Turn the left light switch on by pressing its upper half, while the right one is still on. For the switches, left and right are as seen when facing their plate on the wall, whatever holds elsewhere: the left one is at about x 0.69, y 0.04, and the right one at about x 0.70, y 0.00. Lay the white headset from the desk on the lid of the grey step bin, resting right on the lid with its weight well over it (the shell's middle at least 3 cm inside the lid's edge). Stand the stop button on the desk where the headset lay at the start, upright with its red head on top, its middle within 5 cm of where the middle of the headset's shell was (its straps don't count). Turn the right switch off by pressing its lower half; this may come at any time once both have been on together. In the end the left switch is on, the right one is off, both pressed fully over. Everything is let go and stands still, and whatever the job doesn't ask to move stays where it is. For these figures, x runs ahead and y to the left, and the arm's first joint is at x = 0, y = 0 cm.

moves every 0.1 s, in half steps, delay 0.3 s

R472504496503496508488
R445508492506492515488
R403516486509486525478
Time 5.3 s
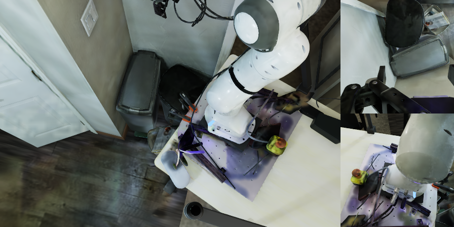C569 R504723446516599505446513417088e562616354

R374522480511480534487
R352526477511476540476
R340528477512474544485
R333528481510472546476
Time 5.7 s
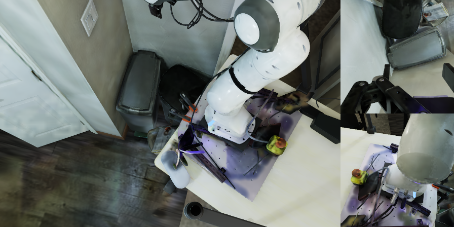C569 R492724445505599510449511415066e561616354

R331530484510472546483
R342528490508474542479
R353528496509476538488
R372524504508480531477
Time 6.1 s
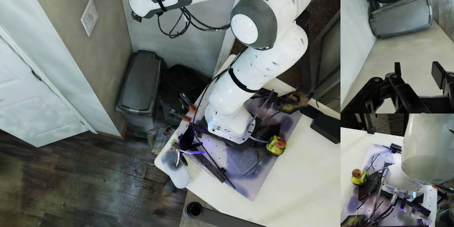C569 R467728441480597514458505409039e557616357

R383520512508484527486
R394514519507486523476
R400512522507488519485
R408510523506490517486
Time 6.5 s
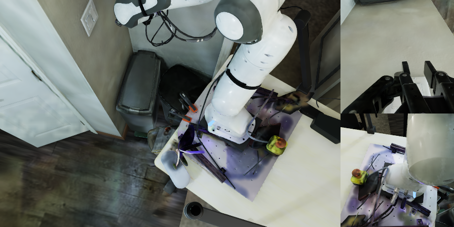C569 R447732438460591514468500405019e547617362

R412510524506492515492
R420508523507494511500
R426508524507494509500
R447506519505496507500
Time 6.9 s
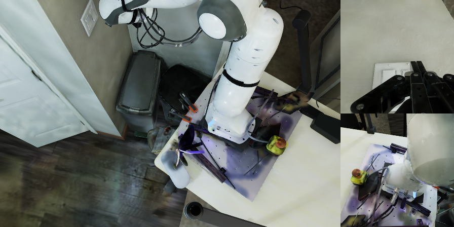C569 R434733439451586512472498404001e538620365

R464502515505498505500
R480500515
R486496512
R488496510
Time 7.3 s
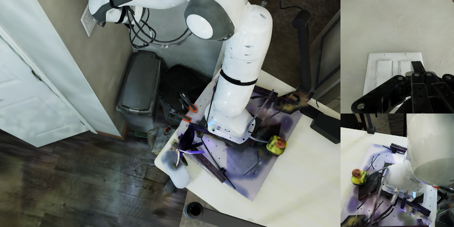C569 R427735440448584512474498403001e532622367

R489496509
R491498507
R495500505
R497500504
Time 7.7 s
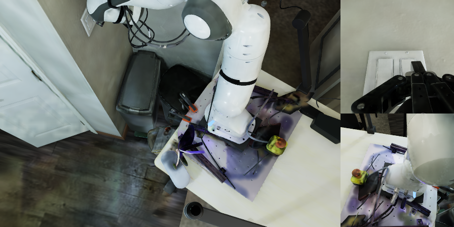C569 R426734441447584513474499403001e531622368

hold
hold
hold
hold
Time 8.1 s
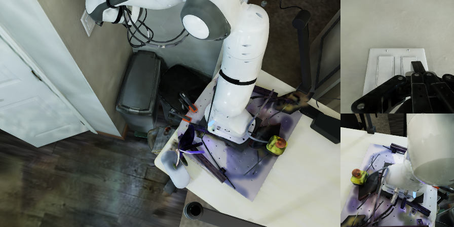C569 R425735442447584514474500403001e530623368

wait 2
R490506503
R481514507
R470518512
R464520515
R468514514
R472510512
R479504509
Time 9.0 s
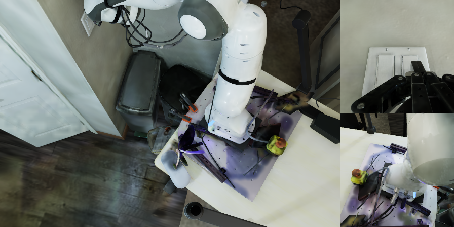C569 R422736443447584514475500403001e528624369

R483502506
R485500504
R488500502
R488502502
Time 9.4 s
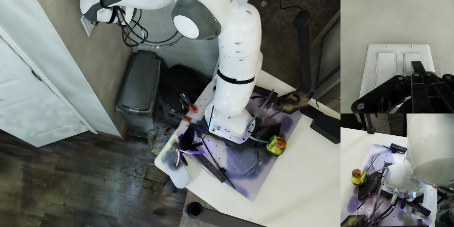C569 R419737444447583514475501403001e525625370

R488502500
R486502500
R486502500
R482500501
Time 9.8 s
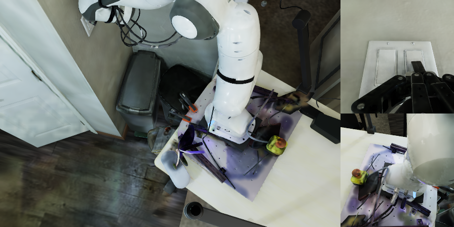C569 R418737445447583514475501403001e524626371

R477498503
R473498504
R471498504
R473498502
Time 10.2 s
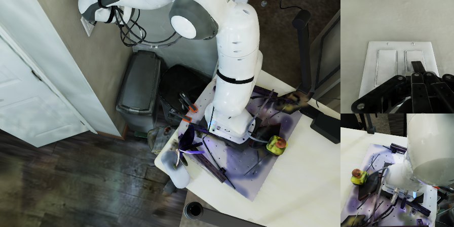C569 R417737445447583514475501403001e524626371

R473498502
R473498502
R473498502
R473498502
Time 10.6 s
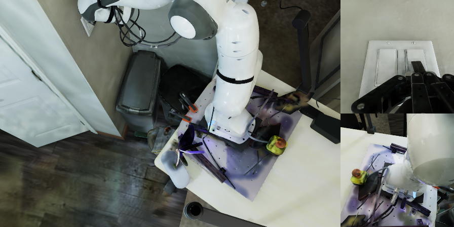C569 R417737445447583515475501403001e523626371

R473498502
R473498502
R473498502
R490498499
R509498493
R519500493
R529502492
R537518507
R543530522
R539542540
R530550549
R512544542
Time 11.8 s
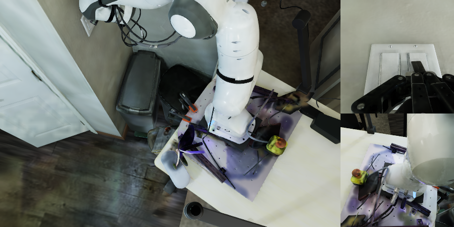C569 R420739447447583514474500403001e523627372

R493534533
R481518520
R475508509
R477502503
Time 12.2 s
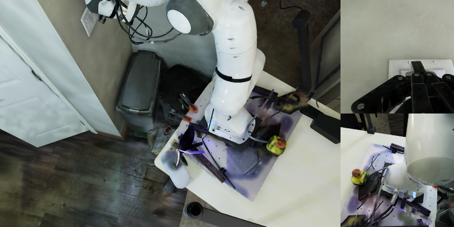C569 R425746454448584515474501404001e522629376

R482500499
R484500500
R486500500
R486500498
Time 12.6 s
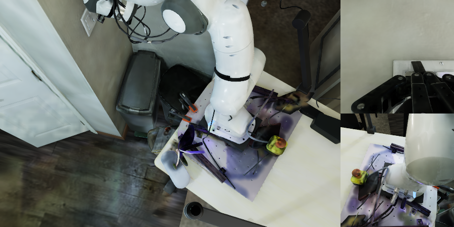C569 R422747456447583515474501403001e520631378

R486502498
R484502498
R482502497
R478500499
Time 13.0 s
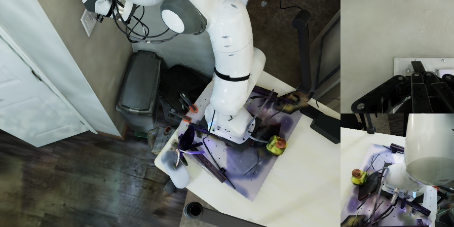C569 R421746456447583515474501403001e519631378

R476500499
R474500498
R470498500
R470498500
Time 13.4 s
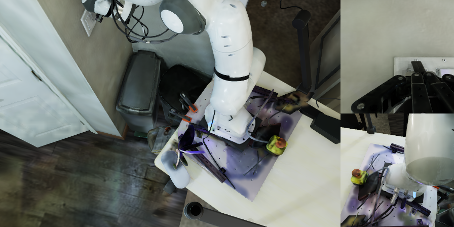C569 R420747457447583515474501403001e519632378

R470498500
R470498500
R470498500
R470498500
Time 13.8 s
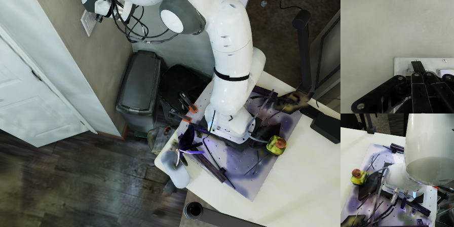C569 R420747457447583515474502403001e519632378

R470498500
R470498500
R470498500
R498496486496504499514
R526496473494508497507
R552492435495514493511
R577486398495518489500
R577478371497520490512
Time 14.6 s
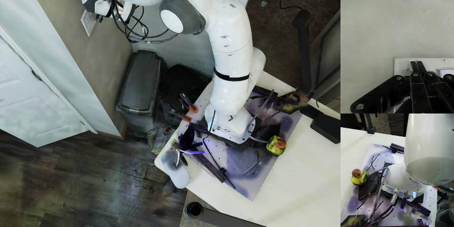C569 R421747457447584515473501404012e519631377

R568472358497518490507
R555472368495516491512
R547476383495516493507
R542480403495514495512
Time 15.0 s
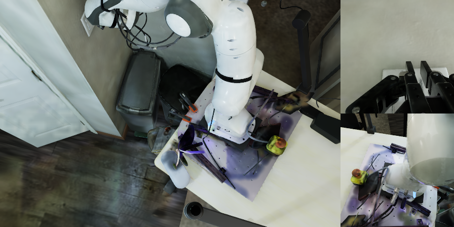C569 R426747444453586519465502406022e523627371

R538484416497514495507
R533486426496512497512
R528488429496512497507
R524490431494510497512
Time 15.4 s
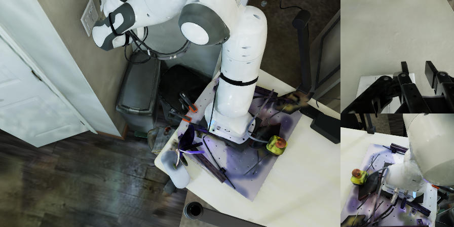C569 R429744429457588521460502408035e529622364

R524490431494510497507
R522490428494510497512
R523492424494512497507
R524492418492512497512
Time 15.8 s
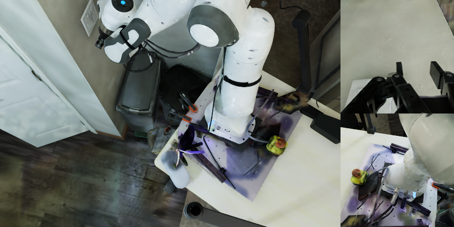C569 R429743421459588523457503410049e533621362

R526492413493514495507
R529492397493516491512
R528490385493518491507
R532488359493522489512
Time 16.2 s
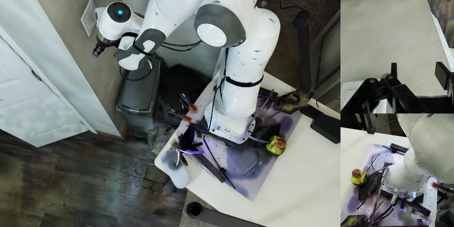C569 R429743411460589524453502412063e537619361

R534488341494524487507
R545490327494528487512
R552492319494530485507
R563496323496530485510
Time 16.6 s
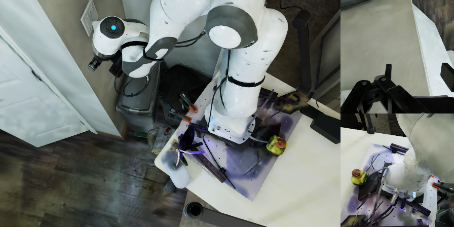C569 R429742391465591523446501416077e542618358

R573498328496532485500
R586502334494534485500
R595506340494534485500
R608508350494534487500
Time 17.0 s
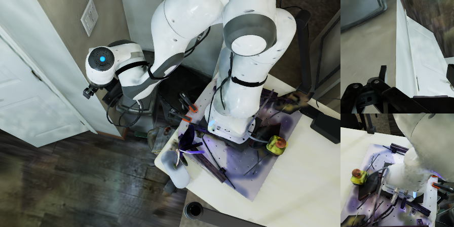C569 R433742362474594524437502423088e546617354

R617510357494534487500
R630514367494534487500
R641514376494534487500
R651518386496532487500
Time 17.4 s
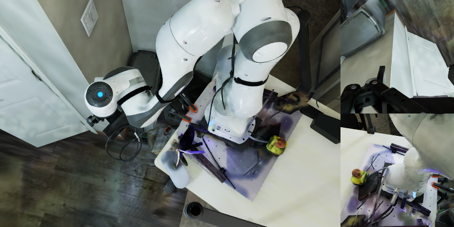C569 R444744335483596522427502432088e549616350

R658518395495530489500
R665522404497528492500
R668524412497526492500
R668528425499524494500
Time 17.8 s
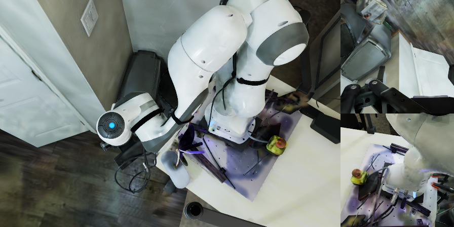C569 R462748313492598518418504443088e554616347

R667532433501522494500
R649532448503518496500
R631532460502514498500
R600526476502510502500
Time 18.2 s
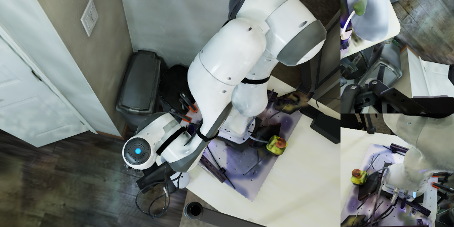C569 R485753296498599515413506451088e559616346

R577522487500508502500
R548512501499508504500
R527504510502508502500
R514500514502508502500
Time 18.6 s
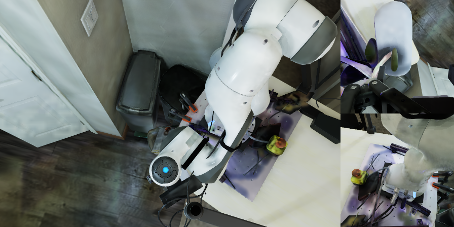C569 R502758287500599516412508453088e562616345

R510498514502506502500
R510498514502506502500
R510498516502506502500
R510498514
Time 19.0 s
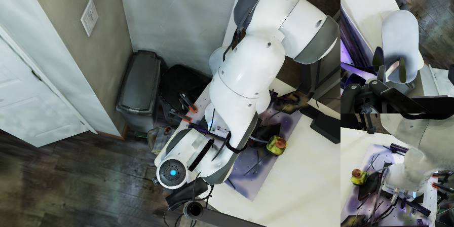C569 R504759287500599515412508454088e563616344

R507496511
R505496507
R501496504
hold
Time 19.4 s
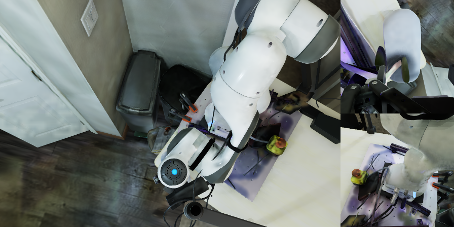C569 R505759288500599516411507456088e564616345

hold
hold
hold
hold
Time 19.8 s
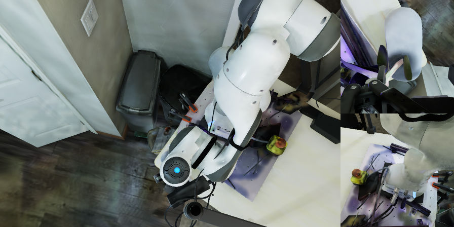C569 R505759289499599516410506456088e565616346

hold
R509524505500494498500
R516546512500488498500
R516568514500486498500
R510582514500486500500
R505584509500490500500
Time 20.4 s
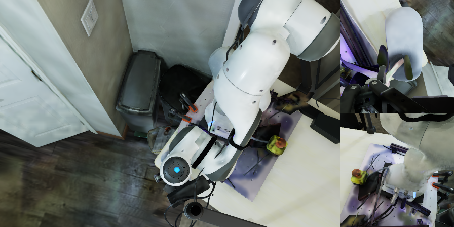C569 R506760290500599516411507456088e564616345

R499582504
R496570499
R496562497
R497550494
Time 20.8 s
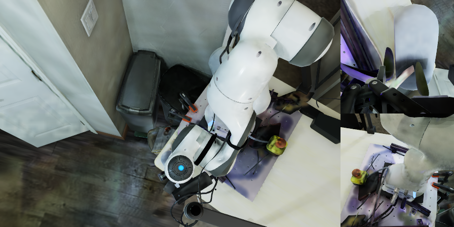C569 R508770293499599517413507451088e557617341

R497540492
R496532487
R494526487
R492518485
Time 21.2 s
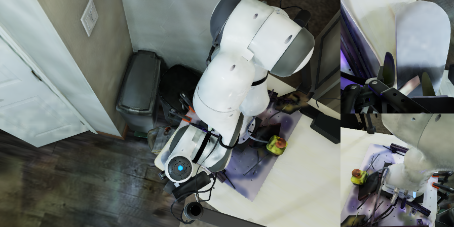C569 R508777295499598518413508451088e548618337

R492514485
R492510485
R492508485
R492508485
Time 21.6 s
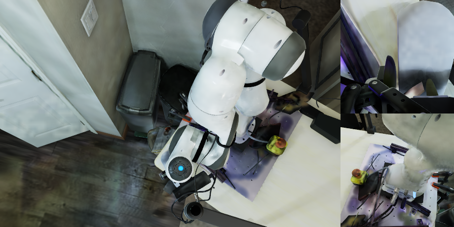C569 R509779295500598518413508451088e545619336

R492508487
R493508489
R497506492
R499504494
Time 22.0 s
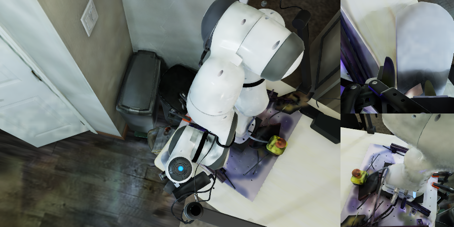C569 R508780294499599517413507451088e544619335

R501500496
hold
hold
hold
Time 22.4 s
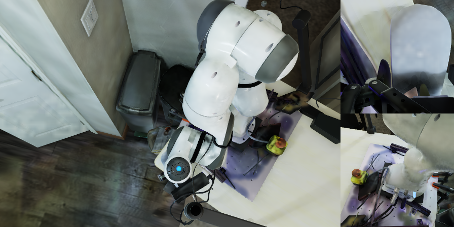C569 R508781293500599516413508451088e542619335

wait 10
R504500503
R503500505
R503500505
hold
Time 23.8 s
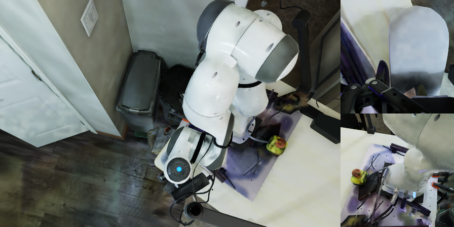C569 R507780293499599516413507451088e542619335

hold
hold
hold
hold
R500500498500500500460
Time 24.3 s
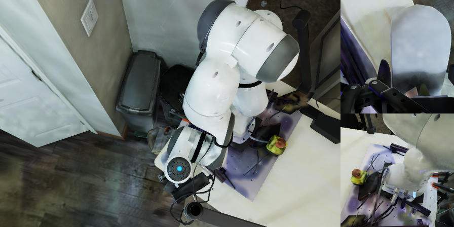C569 R508780293499599516413507451088e542619335

R500500498500500500460
R500500498500500500460
R500500498500500500460
R502502498500500500460
R502502498500500500460
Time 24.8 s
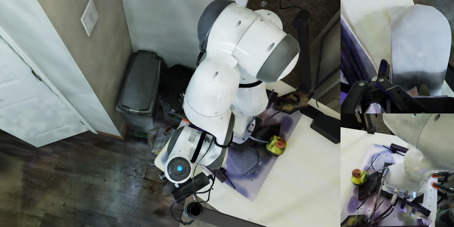C569 R508780293499599516413507451068e542619335

R502502498500500500460
hold
hold
hold
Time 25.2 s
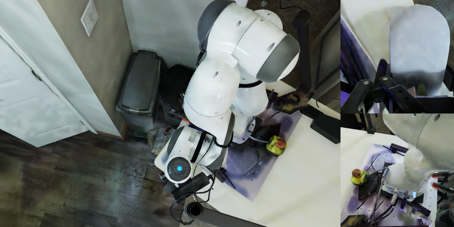C569 R508780293499599516413507451068e543619335

hold
R502490500
R502480500
R502456502
R497430506
R493396507499496504490
R491370509499494506490
R492370511499494508490
R492380513499494508490
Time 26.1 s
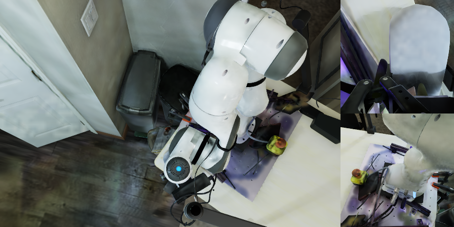C569 R510776293503599516412510453068e551618338

R492414513497494506490
R494446511498496502490
R495472509
R495484505
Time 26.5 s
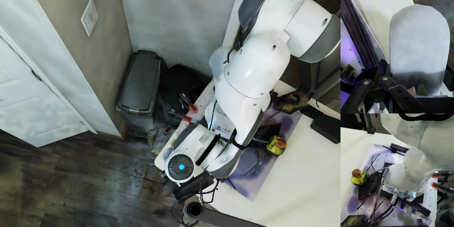C569 R509760293499598517413508452068e567616346

R496488501
R494486499
R494486497
R495488495
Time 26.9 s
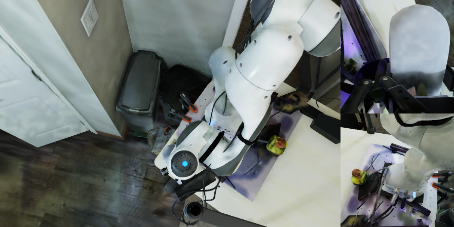C569 R509758294498598517413507452068e572617350

R497490494
R499494494
R499496496
hold
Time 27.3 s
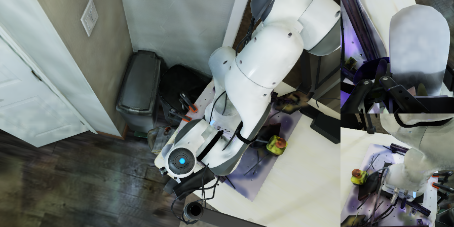C569 R509757295499599516413507451068e573617351

hold
hold
hold
R480488513
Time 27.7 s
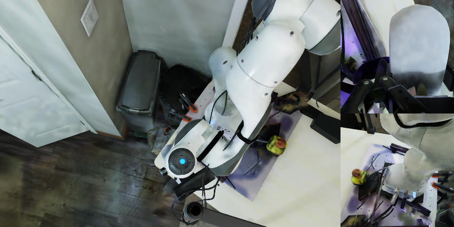C569 R509756294499599516413507451068e573617351

R460472525
R424472554500506502490
R394476580499508504490
R376502608501512504490
R370526623504516503490
R372554623504518503490
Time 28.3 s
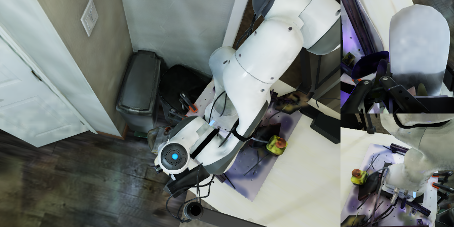C569 R501753299500599515412507453068e573617351

R375578616504520503490
R382600609502520500490
R388616605502522500490
R399628603502524500490
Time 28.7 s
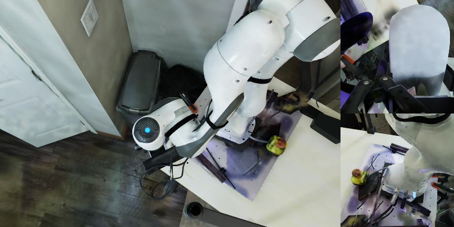C569 R483756319500599517408506462068e564617349

R407636600500526500490
R420642598498526500490
R428646597496526499490
R443648601496524499490
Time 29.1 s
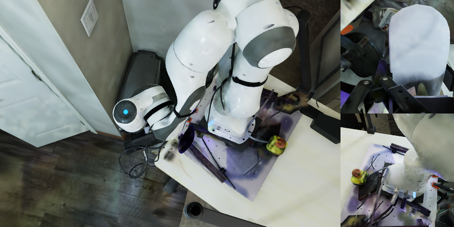C569 R468769338502598519404507473068e542619348

R455650607496522499490
R468650611494518501490
R478650612494514501490
R488648611494512503490
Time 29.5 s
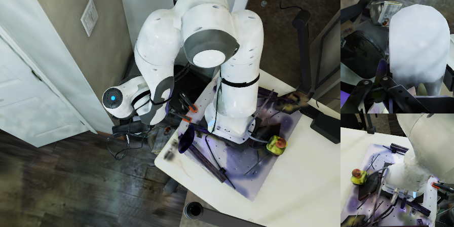C569 R459787357506598519401508487068e518627353

R497646611494510503490
R501646609494506503490
R505646608494504503490
R508648604492502503490
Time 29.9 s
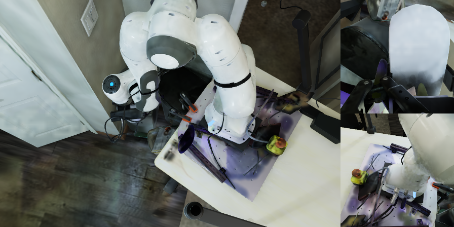C569 R456806379508598518400508496068e501641361

R508650598492502503490
R509656592491502505490
R508662590491502505490
R507672582491500505490
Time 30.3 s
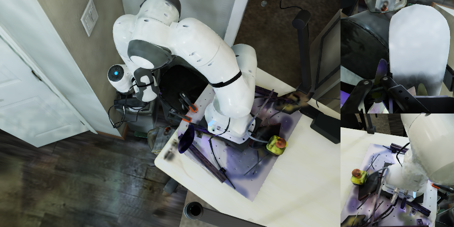C569 R457823399509598518400509500068e491658371

R506682576491502505490
R500692559491502507490
R498698546491502509490
R494696527491502509490
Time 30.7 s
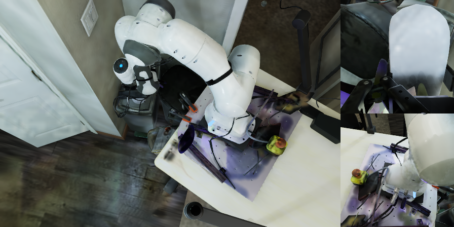C569 R459843418511598518401510502068e487678384

R494690513491502509490
R492668499491502507490
R493648489491502505490
R494624483493502505490
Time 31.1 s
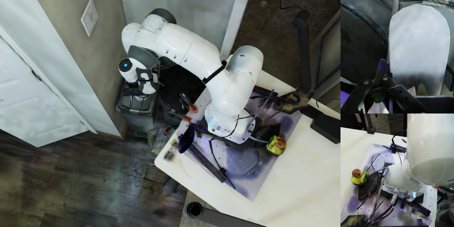C569 R459867429509598517400509503068e489701392

R497608479493502505490
R502590474494502503490
R504576470494502503490
R508558469492502503490
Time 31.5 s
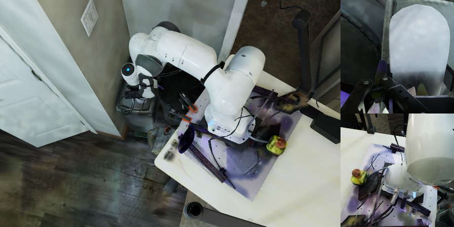C569 R458883432508598517400508503068e493718395

R511544467492502503490
R513534467492502503490
R515530466492502503490
R517528464492502501490
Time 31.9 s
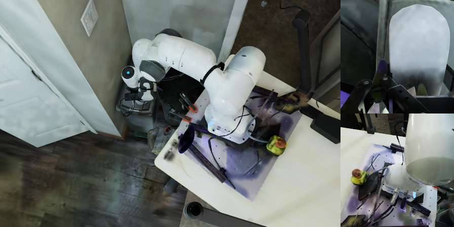C569 R456889433508598518400508502068e495726394

R519528462492502501490
R519524466492502501490
R511516477
R503506490
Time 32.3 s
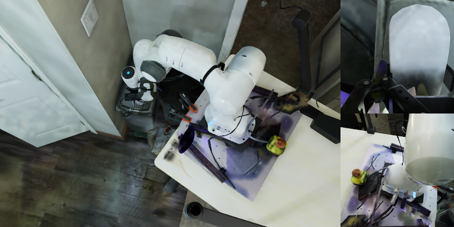C569 R457890431508598516400507503068e496727394

hold
R494496503
R496496501
R498496500
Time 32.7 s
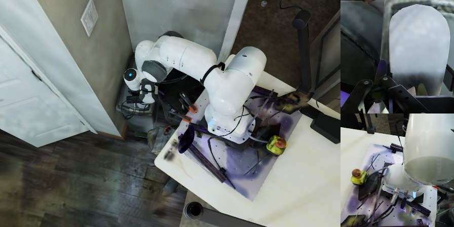C569 R459893428508599514400508503068e497729395

hold
hold
R502498498
R504498499
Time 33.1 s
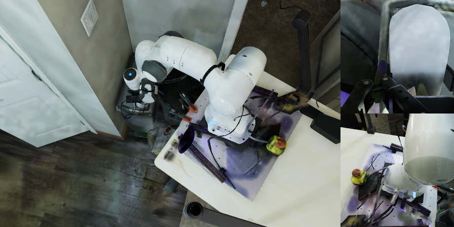C569 R458892429507599514400507503068e497729395

R504498499
R504504499
R502510498
R502510498
R500514498
R498516500498500500490
R496518501496500499490
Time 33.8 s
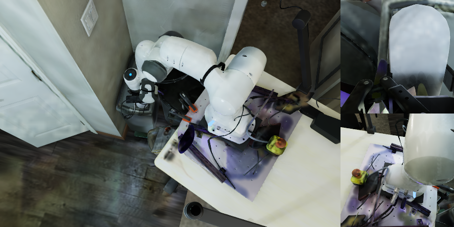C569 R458893428507599514400507503068e497729395

R495518503494500501490
R495518505492502499490
R499516506492502499490
R499512504494502497490
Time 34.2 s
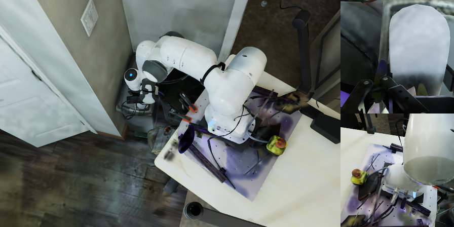C569 R458894428506599512400506502068e498730396

R498512502
R498510500e498512488
R496510497
R496508497
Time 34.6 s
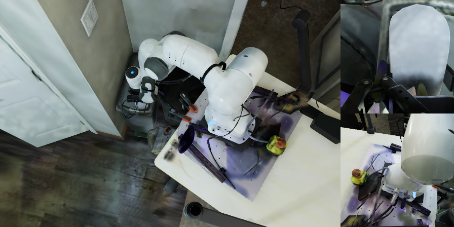C569 R459895428505599509400505501068e500731397

R496506497
R498504500
hold
R503500505
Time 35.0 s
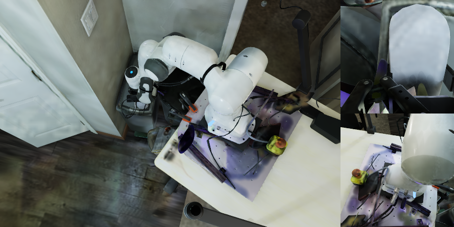C569 R458896428507599508400507503068e500732396

R503498505
R503498505
R503498505
R503498505
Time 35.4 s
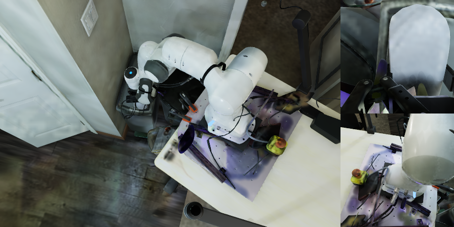C569 R458896428507599508400507503068e500733396

hold
hold
hold
hold
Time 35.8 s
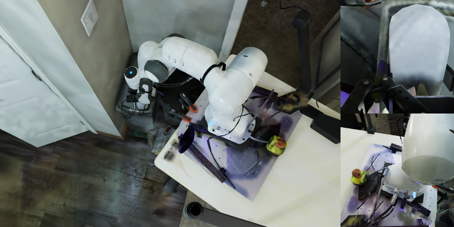C569 R458896428507599508400507503068e500733396

hold
R498498498500500500520
R500498500500500500520
R500498500500500500520
R502500500500500500513
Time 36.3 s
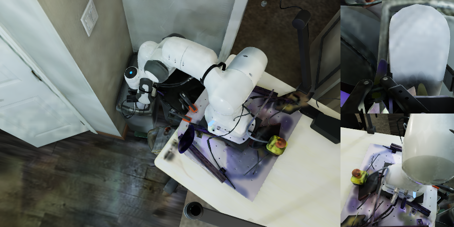C569 R458896428507599508400507502068e500733396

R505502497
R505504495
R505504493
R505504495
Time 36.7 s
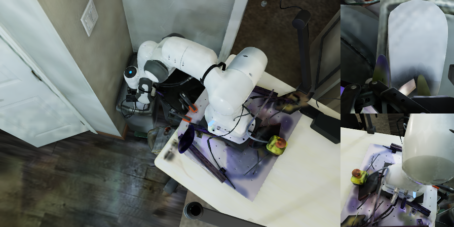C569 R457895429507599509400507503088e500732396

R505502495
R502502498
hold
hold
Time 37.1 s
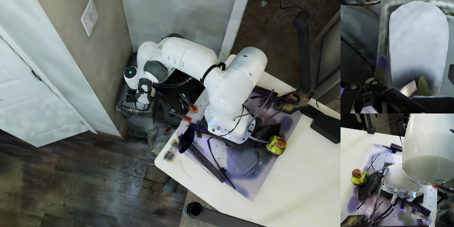C569 R458896428508599508400507502088e499732395

hold
hold
hold
hold
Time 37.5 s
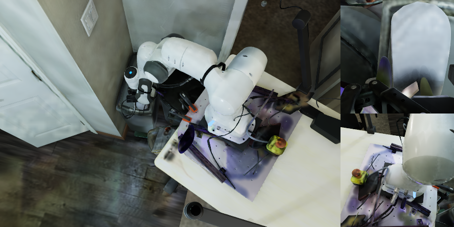C569 R458896428507599508400507502088e499732395

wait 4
R500482498
R499462496
R498420488
R497382481500498498500
R501332462501496496500
R508294441499492492500
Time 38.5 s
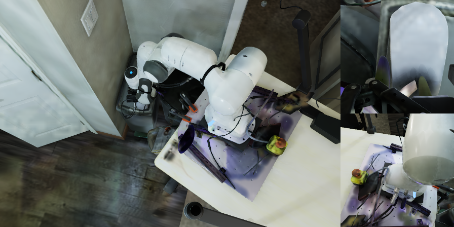C569 R457893428506599509400505501088e497728395

R520272414499486490500
R533264396500482488500
R546268377502478488500
R555278366502474488500
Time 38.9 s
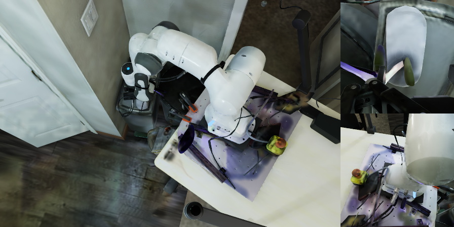C569 R453872424504599510400505496088e490707392

R558290357504470488500
R559300353503466490500e534294361
R560312349505462491500
R558320347505458491500
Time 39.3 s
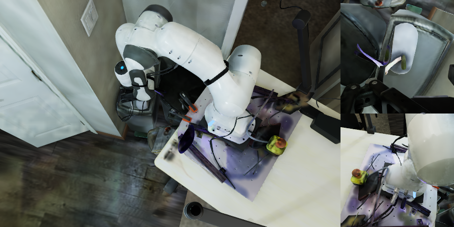C569 R456842407507599513402509482088e486677378

R561328341505454493500
R563332339505450491500
R571336336506446489500
R574338335506444489500
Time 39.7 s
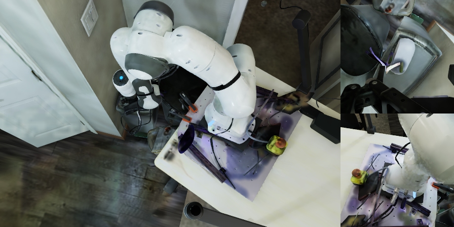C569 R462818383507598517408513462088e493652358

R575346339507442491500
R576354345507442493500
R582360348505440495500
R586366346505436495500
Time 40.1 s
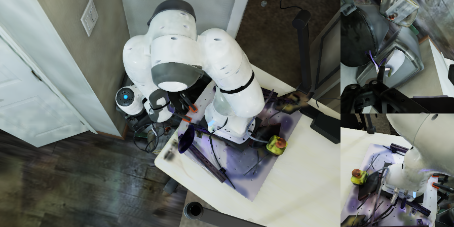C569 R471798356506598521425518437088e511633343

R594372350503430492500
R598378352503426492500
R611390358502420488500
R620398361500414486500
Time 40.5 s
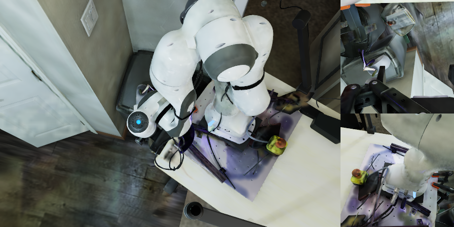C569 R485782330503597523450522416088e534621343

R635412374500408484500
R646422383501404482500
R651434404501402480500
R653442418503400480500
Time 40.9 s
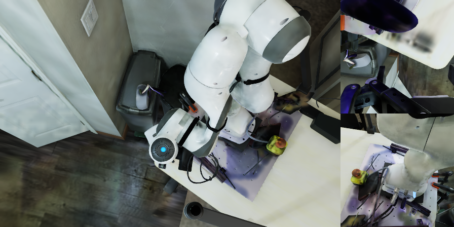C569 R504769306501597523491523403088e553616349

R650448440503398480500
R650452454504398482500
R645456472504398482500
R644458484504396484500
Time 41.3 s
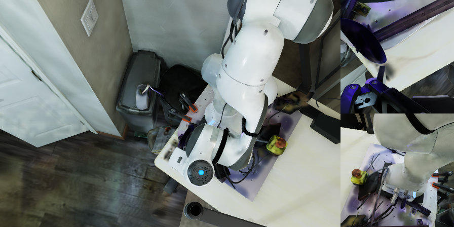C569 R530763291501597523543520412088e561616356

R640462497506396487500
R639464505506396487500
R635468515506398489500
R630472520508400489500e505506535
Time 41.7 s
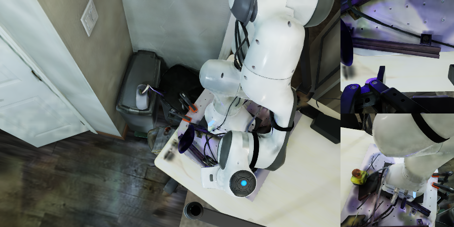C569 R554759288498597524584515447088e563616361

R632476527507398491500e505504523
R633480531509396491500
R638484538511394493500
R642488542513396494500
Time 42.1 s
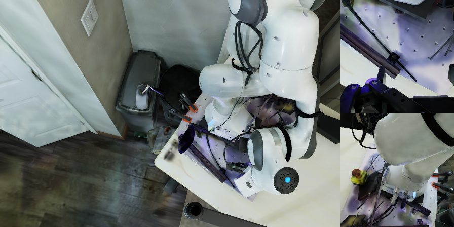C569 R576758292492597524600509498088e562617365

R646498555513402496500
R648508565514410498500
R633516573512428500500
R619522573510446499500e546498460
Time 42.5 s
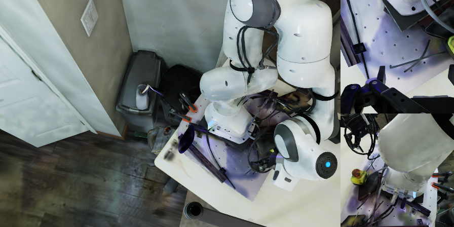C569 R596758300484596521587504549088e562617365

R593522559508466499500e545500470
R574518547506480499500
R550508521504490499500
R534500501
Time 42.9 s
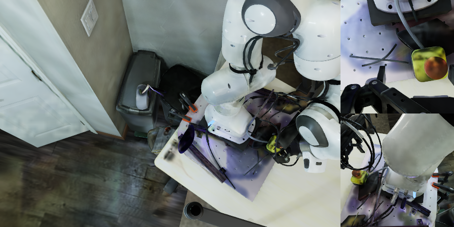C569 R612762314477595519567501574088e565617362

R528496490
R524494485
R524492487
R520494489
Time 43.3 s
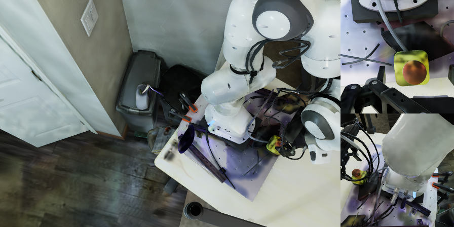C569 R615764318476595520564500577088e568617361

R513496494
R505498497
hold
R494498499
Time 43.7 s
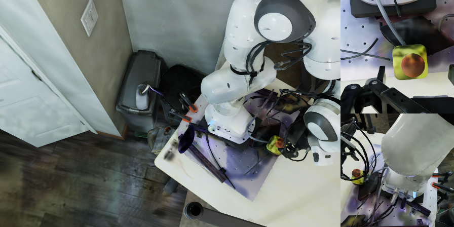C569 R619763317477595520564499577088e569617359

R494498499
R494498499
R494498501
R494498501
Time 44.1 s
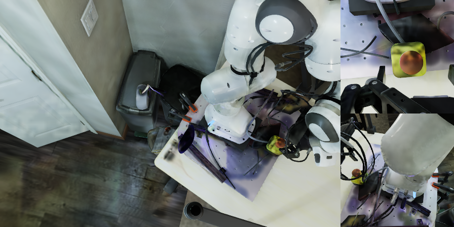C569 R619763317477595520564499577088e569617359

R494498501
R496498501
R496498501
hold
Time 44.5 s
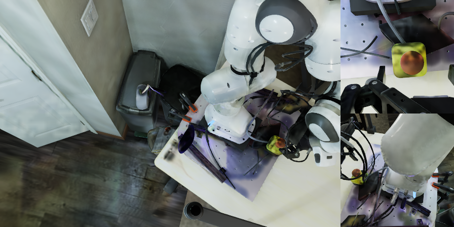C569 R619763317477595520563499577088e569617359

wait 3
R492518503498492500500
R487540508496482499500
R489562509498484500500
R497580508498488498500
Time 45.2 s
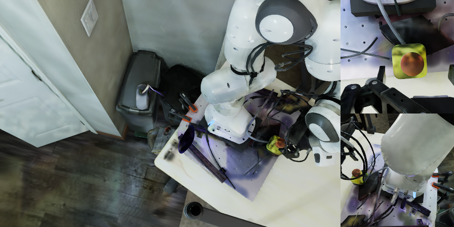C569 R618763317476595520563499578088e570617358

R503582506
R509582507505500495500
R515572510505504495500
R517564510505504495500
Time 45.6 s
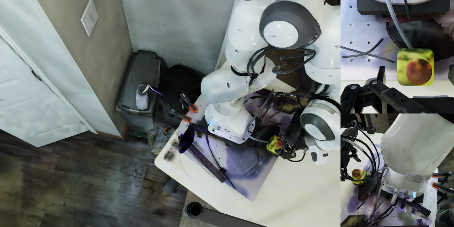C569 R615770317472595515556503583088e572617353

R519554511505504495500
R519546509505504495500
R520538505503504494500
R520534503503506494500
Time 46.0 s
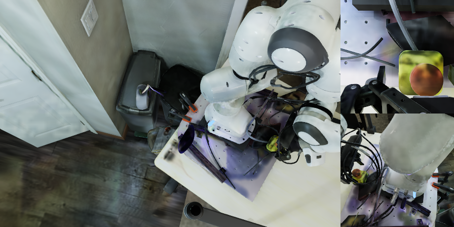C569 R614778317472595515555503583088e576618341

R520526503503506494500
R520520505503504494500
R520516505503504494500
R518514503501504494500
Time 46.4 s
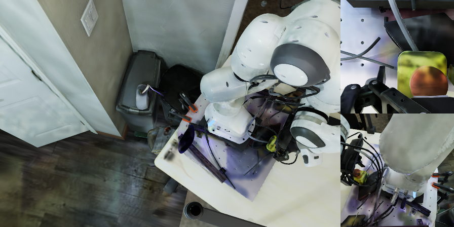C569 R614782317472595516556503583088e577620335

R516512502501504494500
R516512502501504494500
R512512504
R508510503
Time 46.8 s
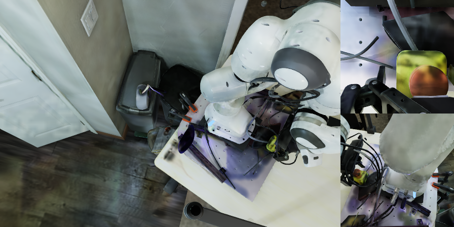C569 R615782317473595516556502583088e578620333

R506506503
hold
hold
hold
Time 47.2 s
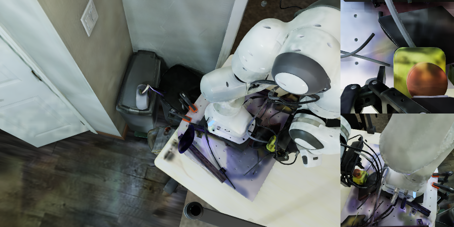C569 R616784318475595517557500582088e578621331

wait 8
R498498498
R496498497
R496498497
R496498499
hold
R496498501
R496500501
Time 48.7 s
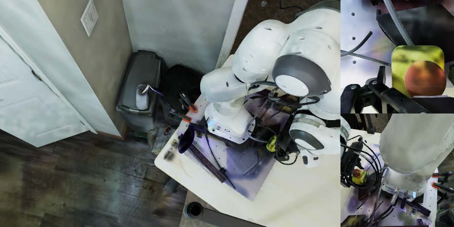C569 R617784318475595517557500582088e578621331

R496500501
R496500501502500500460
R498500502502500500460
R498500502502500500460
R500500500502500500460
R500500502502500500460
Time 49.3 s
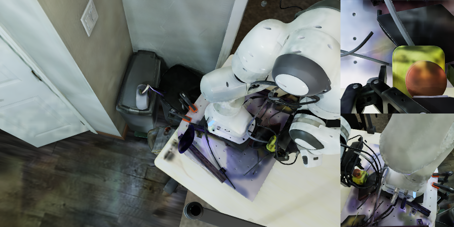C569 R617784318475595517557500582076e578621331

R500500500502500500460
R500500500502500500460
hold
hold
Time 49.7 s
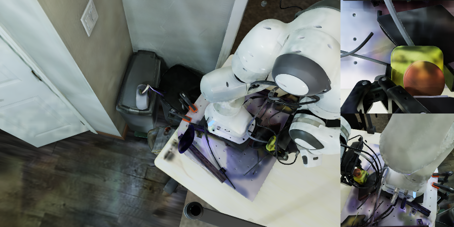C569 R617784318475595517557500582071e578621331

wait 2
R500490500
R500482500
R502464498
R505450497
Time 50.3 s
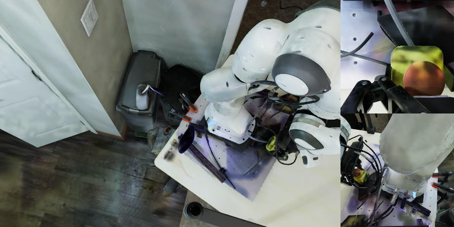C569 R616784318475595518558500582071e578621332

R505434493494498499490
R503424490492496499490
R500424488490496501490
R497430490490496501490
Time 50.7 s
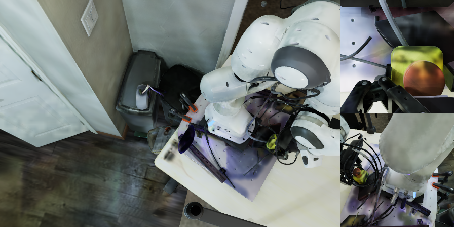C569 R617779319475595522559497581071e576619338

R497450492492496501490
R497470495492498501490
R496486497494498501490
R496494499
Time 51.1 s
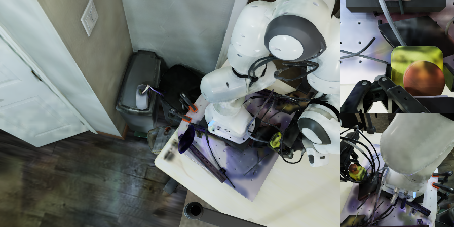C569 R617770318475595520558498582071e573617351

hold
hold
hold
hold
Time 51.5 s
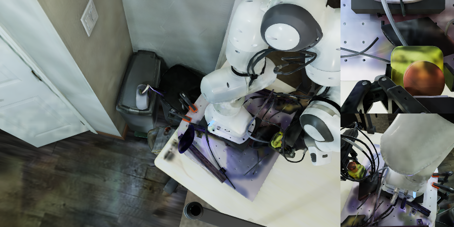C569 R617769318475595519558499582071e572617355

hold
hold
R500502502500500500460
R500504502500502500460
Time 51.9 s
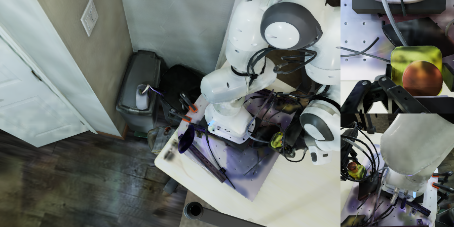C569 R617768318475595517557500582063e571617356

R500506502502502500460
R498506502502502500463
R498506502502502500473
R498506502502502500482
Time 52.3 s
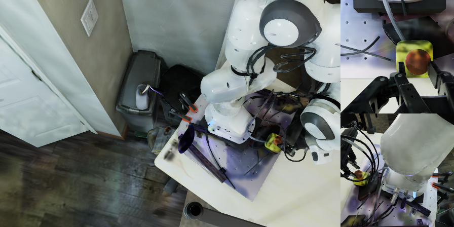C569 R617767317475595517557501582028e571617357

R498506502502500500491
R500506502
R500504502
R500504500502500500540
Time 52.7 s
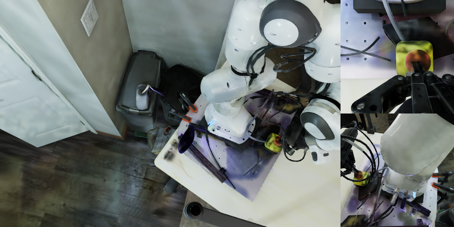C569 R617768318475595517557501582001e571617357

R500504502502500500540
R500504500502500500540
R500504500500500500540
R502502498500500500540
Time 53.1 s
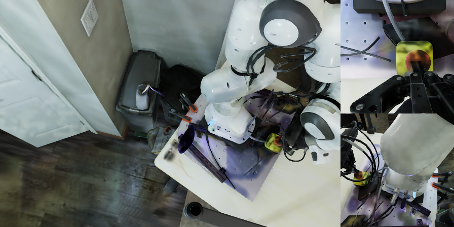C569 R617768318475595517557500582013e571617357

R503502496500500500540
R503500496500500500540
R503500494498500498540
R505498493498500498531
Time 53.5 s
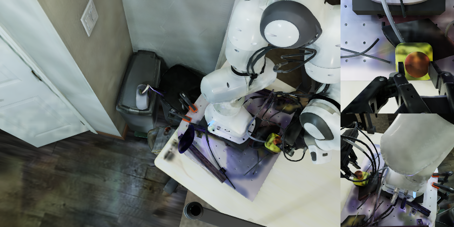C569 R616768318474595518557500582048e571617356

R505496491496500497522
R505496491496500497513
R505496491
R503496492
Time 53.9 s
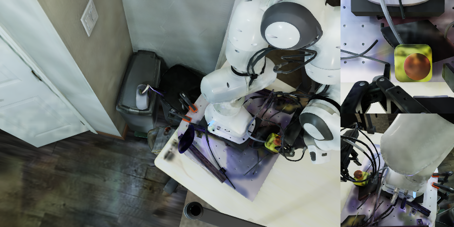C569 R616769319474595518557499582084e571617356

R501496494
R501496496
hold
hold
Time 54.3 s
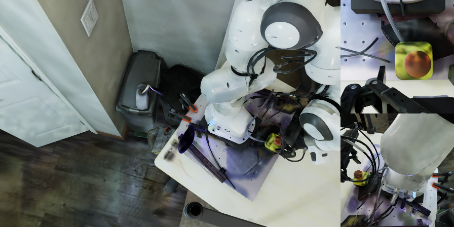C569 R617769318475595518557500582088e571617356

hold
hold
R492518511503500505500
R487536520505500507500
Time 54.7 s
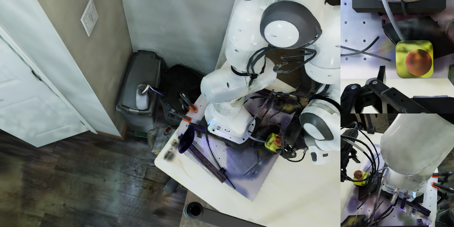C569 R617768317476595517557500582088e571617356

R487556522505500507500
R491572523505502505500
R497574522508502503500
R503568523508504501500
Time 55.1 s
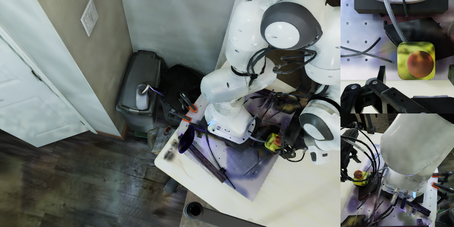C569 R615770318473595516556502583088e572617353

R507558521508504499500
R512548518506504499500
R512538514506504499500
R513532510506504499500
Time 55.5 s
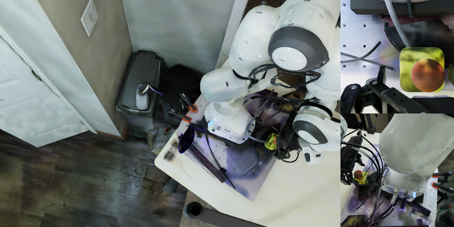C569 R613779319471594516556503583088e576618342

R511524508504504499500
R511518508
R509512507
R509510507
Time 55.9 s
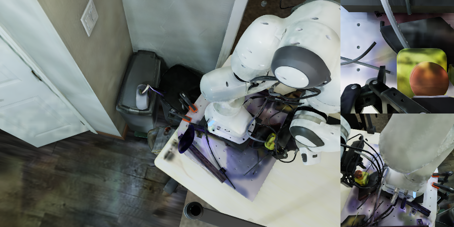C569 R614783319471594517556502583088e578620334

R507508507
R507508507
R507508507
R505506505
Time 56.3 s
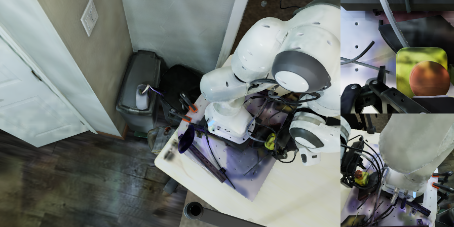C569 R614783320472594518557502582088e578620332

R503504505
hold
hold
hold
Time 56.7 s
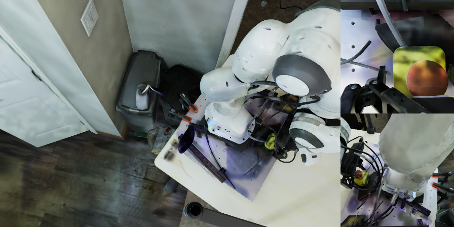C569 R615784320472594519557500582088e578621331

hold
hold
R498498498500498500460
R498498498500498500460
R498498498500500500460
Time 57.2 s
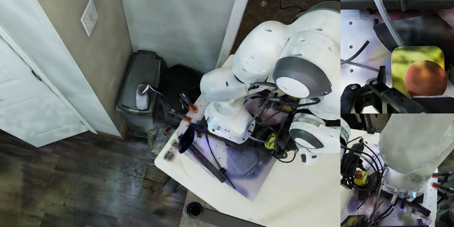C569 R615784321472594519558500582088e579621330

R498498498500500500460
R498498498500500500460
R498498500500500500460
R498498500500500500460
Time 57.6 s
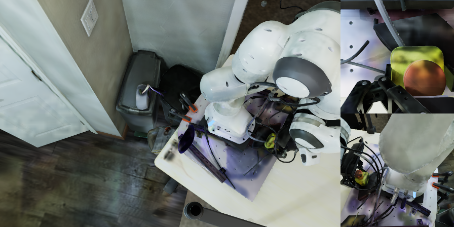C569 R615784321472594519558500582071e579621330

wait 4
R500490498
R501480496
R503464494
R503450492
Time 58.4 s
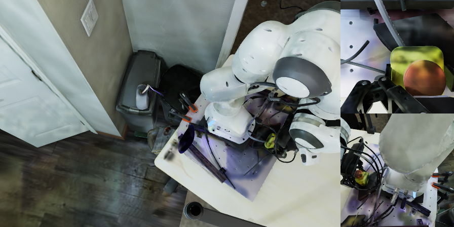C569 R615784321472594520558500582071e578621331

R501434490
R502424488497496504490
R500424488497496504490
R501428490497496504490
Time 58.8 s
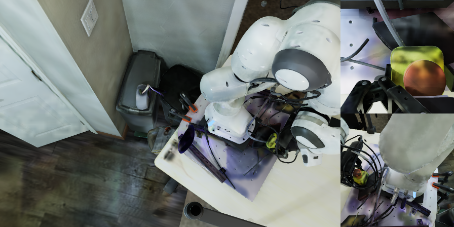C569 R617780320474594521559498581071e577619337

R501448496
R500466502
R499480506
R499488510
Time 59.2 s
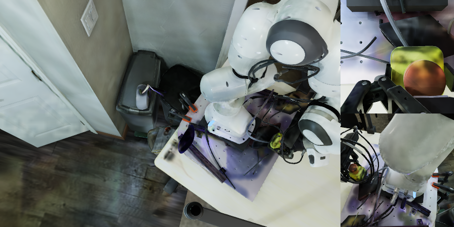C569 R617771317474595519558500581071e574617348

R498492512
R498492512
R499492508
R501494504
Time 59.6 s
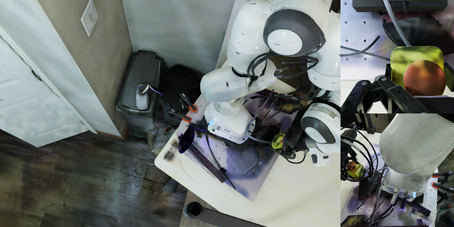C569 R617770317473595519558500582071e573617352

R502496500
hold
hold
hold
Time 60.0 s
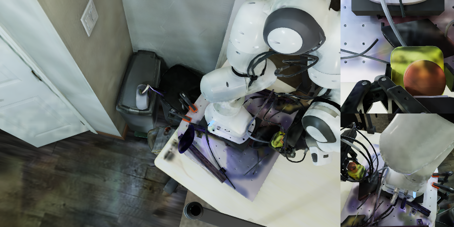C569 R617769318472594519557500582071e573617353

hold
R483494475500510500490
R467488451500520500490
R435480416500538500490
R410476390500550500490
R384474379500560498490
R366474378500564500490
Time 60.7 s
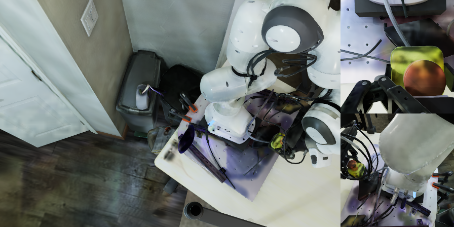C569 R614767314474594521564501577071e572617353

R348478390500568502490
R338480401500570502490
R330486420502572502490
R323490435501574504490
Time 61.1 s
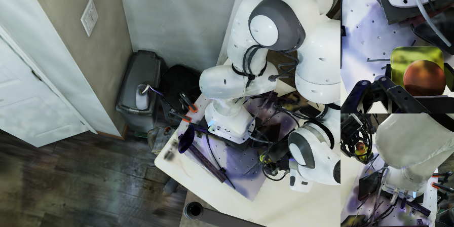C569 R596763295484594529586499552071e569616352

R316498456501576504490
R314502472501578504490
R315510494503578505490
R315516510505578505490
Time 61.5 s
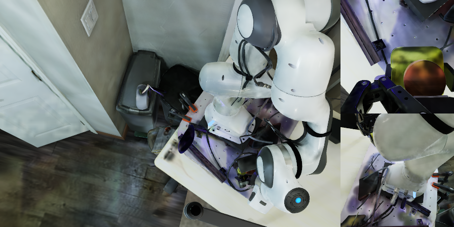C569 R570760283497595533599498516071e565616349

R318528529505576505490
R320538543505574505490
R335554554505566505490
R349568556505560505490
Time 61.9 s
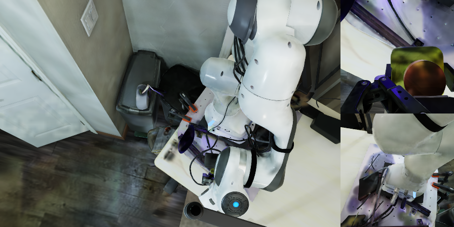C569 R543760283511595531597497476071e559616347

R378588550505546505490
R401602545505536505490
R433608531507524505490
R454608524507514505490
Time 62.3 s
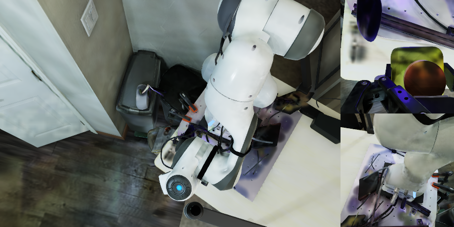C569 R521765291521594526585496447071e552617342

R470596514505508505490
R478584511505504505490
R481560509503504505490e450526457
R483540508503504505490e461518474
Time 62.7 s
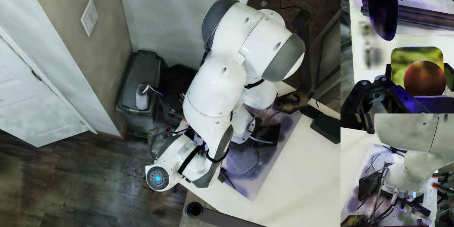C569 R514777295523594525579497439071e543620333

R485526508501504504490
R487520506501502506490
R489518507501502506490
R493518507501502506490
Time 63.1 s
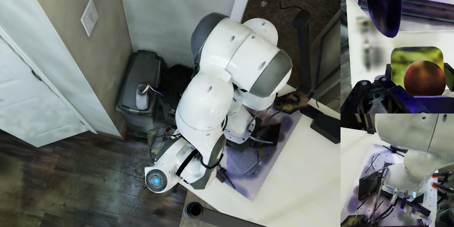C569 R513782295523594526579497439071e538622328

R495518507
R499514508
R501510508
R501504504
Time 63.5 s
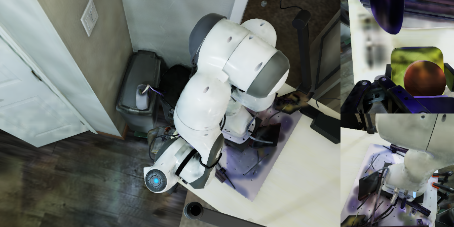C569 R511783295521594526579499438071e537623327

hold
R502496502
R502496502
R502496502
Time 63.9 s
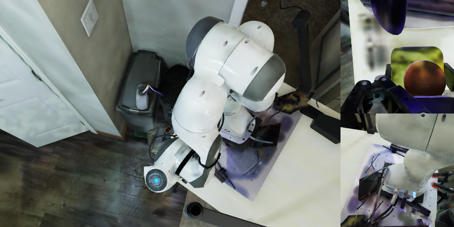C569 R511785295521594526578500438071e536623326

R500496500
R500494500
R500494500
R500494500
R500496500
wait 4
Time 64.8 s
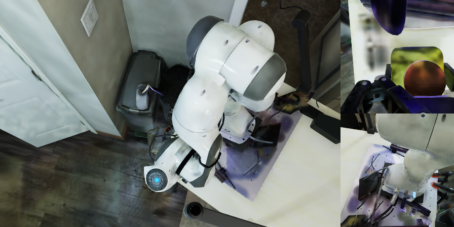C569 R511785295521594526578500438071e536623327

hold
R502506502
R501510504
R502516502
R500520502
R498524500
R498528498
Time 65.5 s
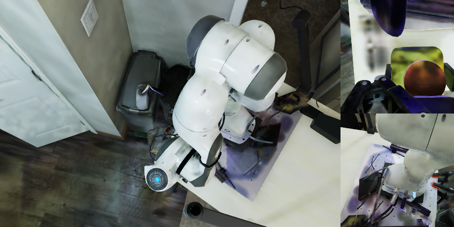C569 R512785296521594526578500438071e536623327

R498530498
R498532498
R496534497
R496534497
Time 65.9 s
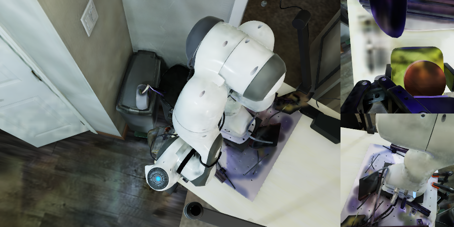C569 R512786296521594526578500438071e536623326

R494534497
R500500500
hold
hold
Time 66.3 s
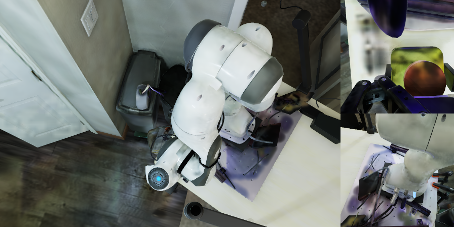C569 R512788296521594526578500438071e535624325

hold
R500500500500500500517
R500500500500500500517
R500500500500500500517
R500500500500500500511
hold
R502502502
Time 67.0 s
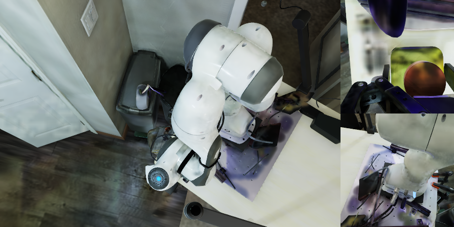C569 R512787296521594526578500438086e535624325

R502502502
R502502502
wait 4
R500476500
R500450500
R500410500
R500376498
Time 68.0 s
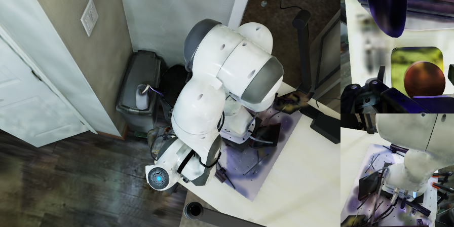C569 R512787296521594526578500438088e536623327

R501362496
R505360495
R509384495
R513406496
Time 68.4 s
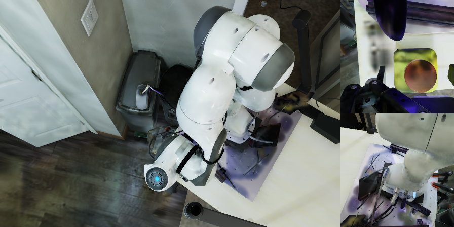C569 R511775297521594528578501438088e543620334

R513444496
R515472496496498497500
R513490496497498495500
R513498494497498495500
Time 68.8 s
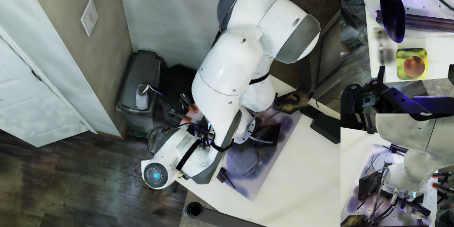C569 R511759297519594527578502437088e554616346

R511500493497498495500
R509498491497498495500
R507498493
R505498495
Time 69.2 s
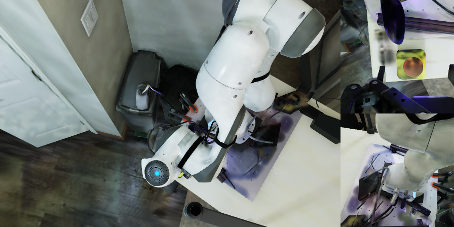C569 R511758297519594527578502437088e556616348

R503498496
hold
hold
hold
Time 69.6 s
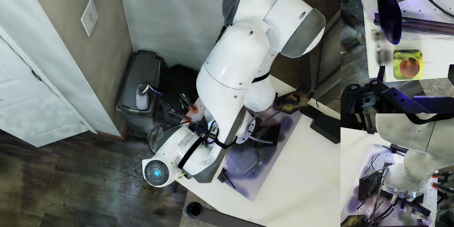C569 R512758296521594526578500438088e556616348

hold
hold
hold
hold
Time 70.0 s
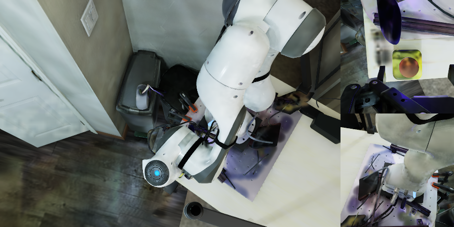C569 R512758296521594526578500438088e556616348

hold
hold
hold
hold
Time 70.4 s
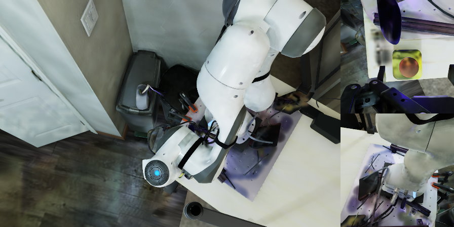C569 R512758296521594526578500438088e556616348

hold
hold
hold
hold
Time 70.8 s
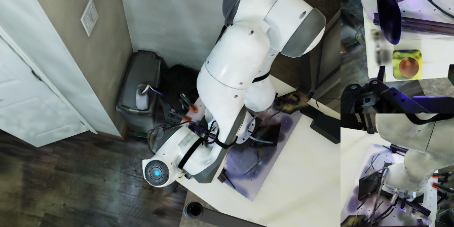C569 R512758296521594526578500438088e556616348

done
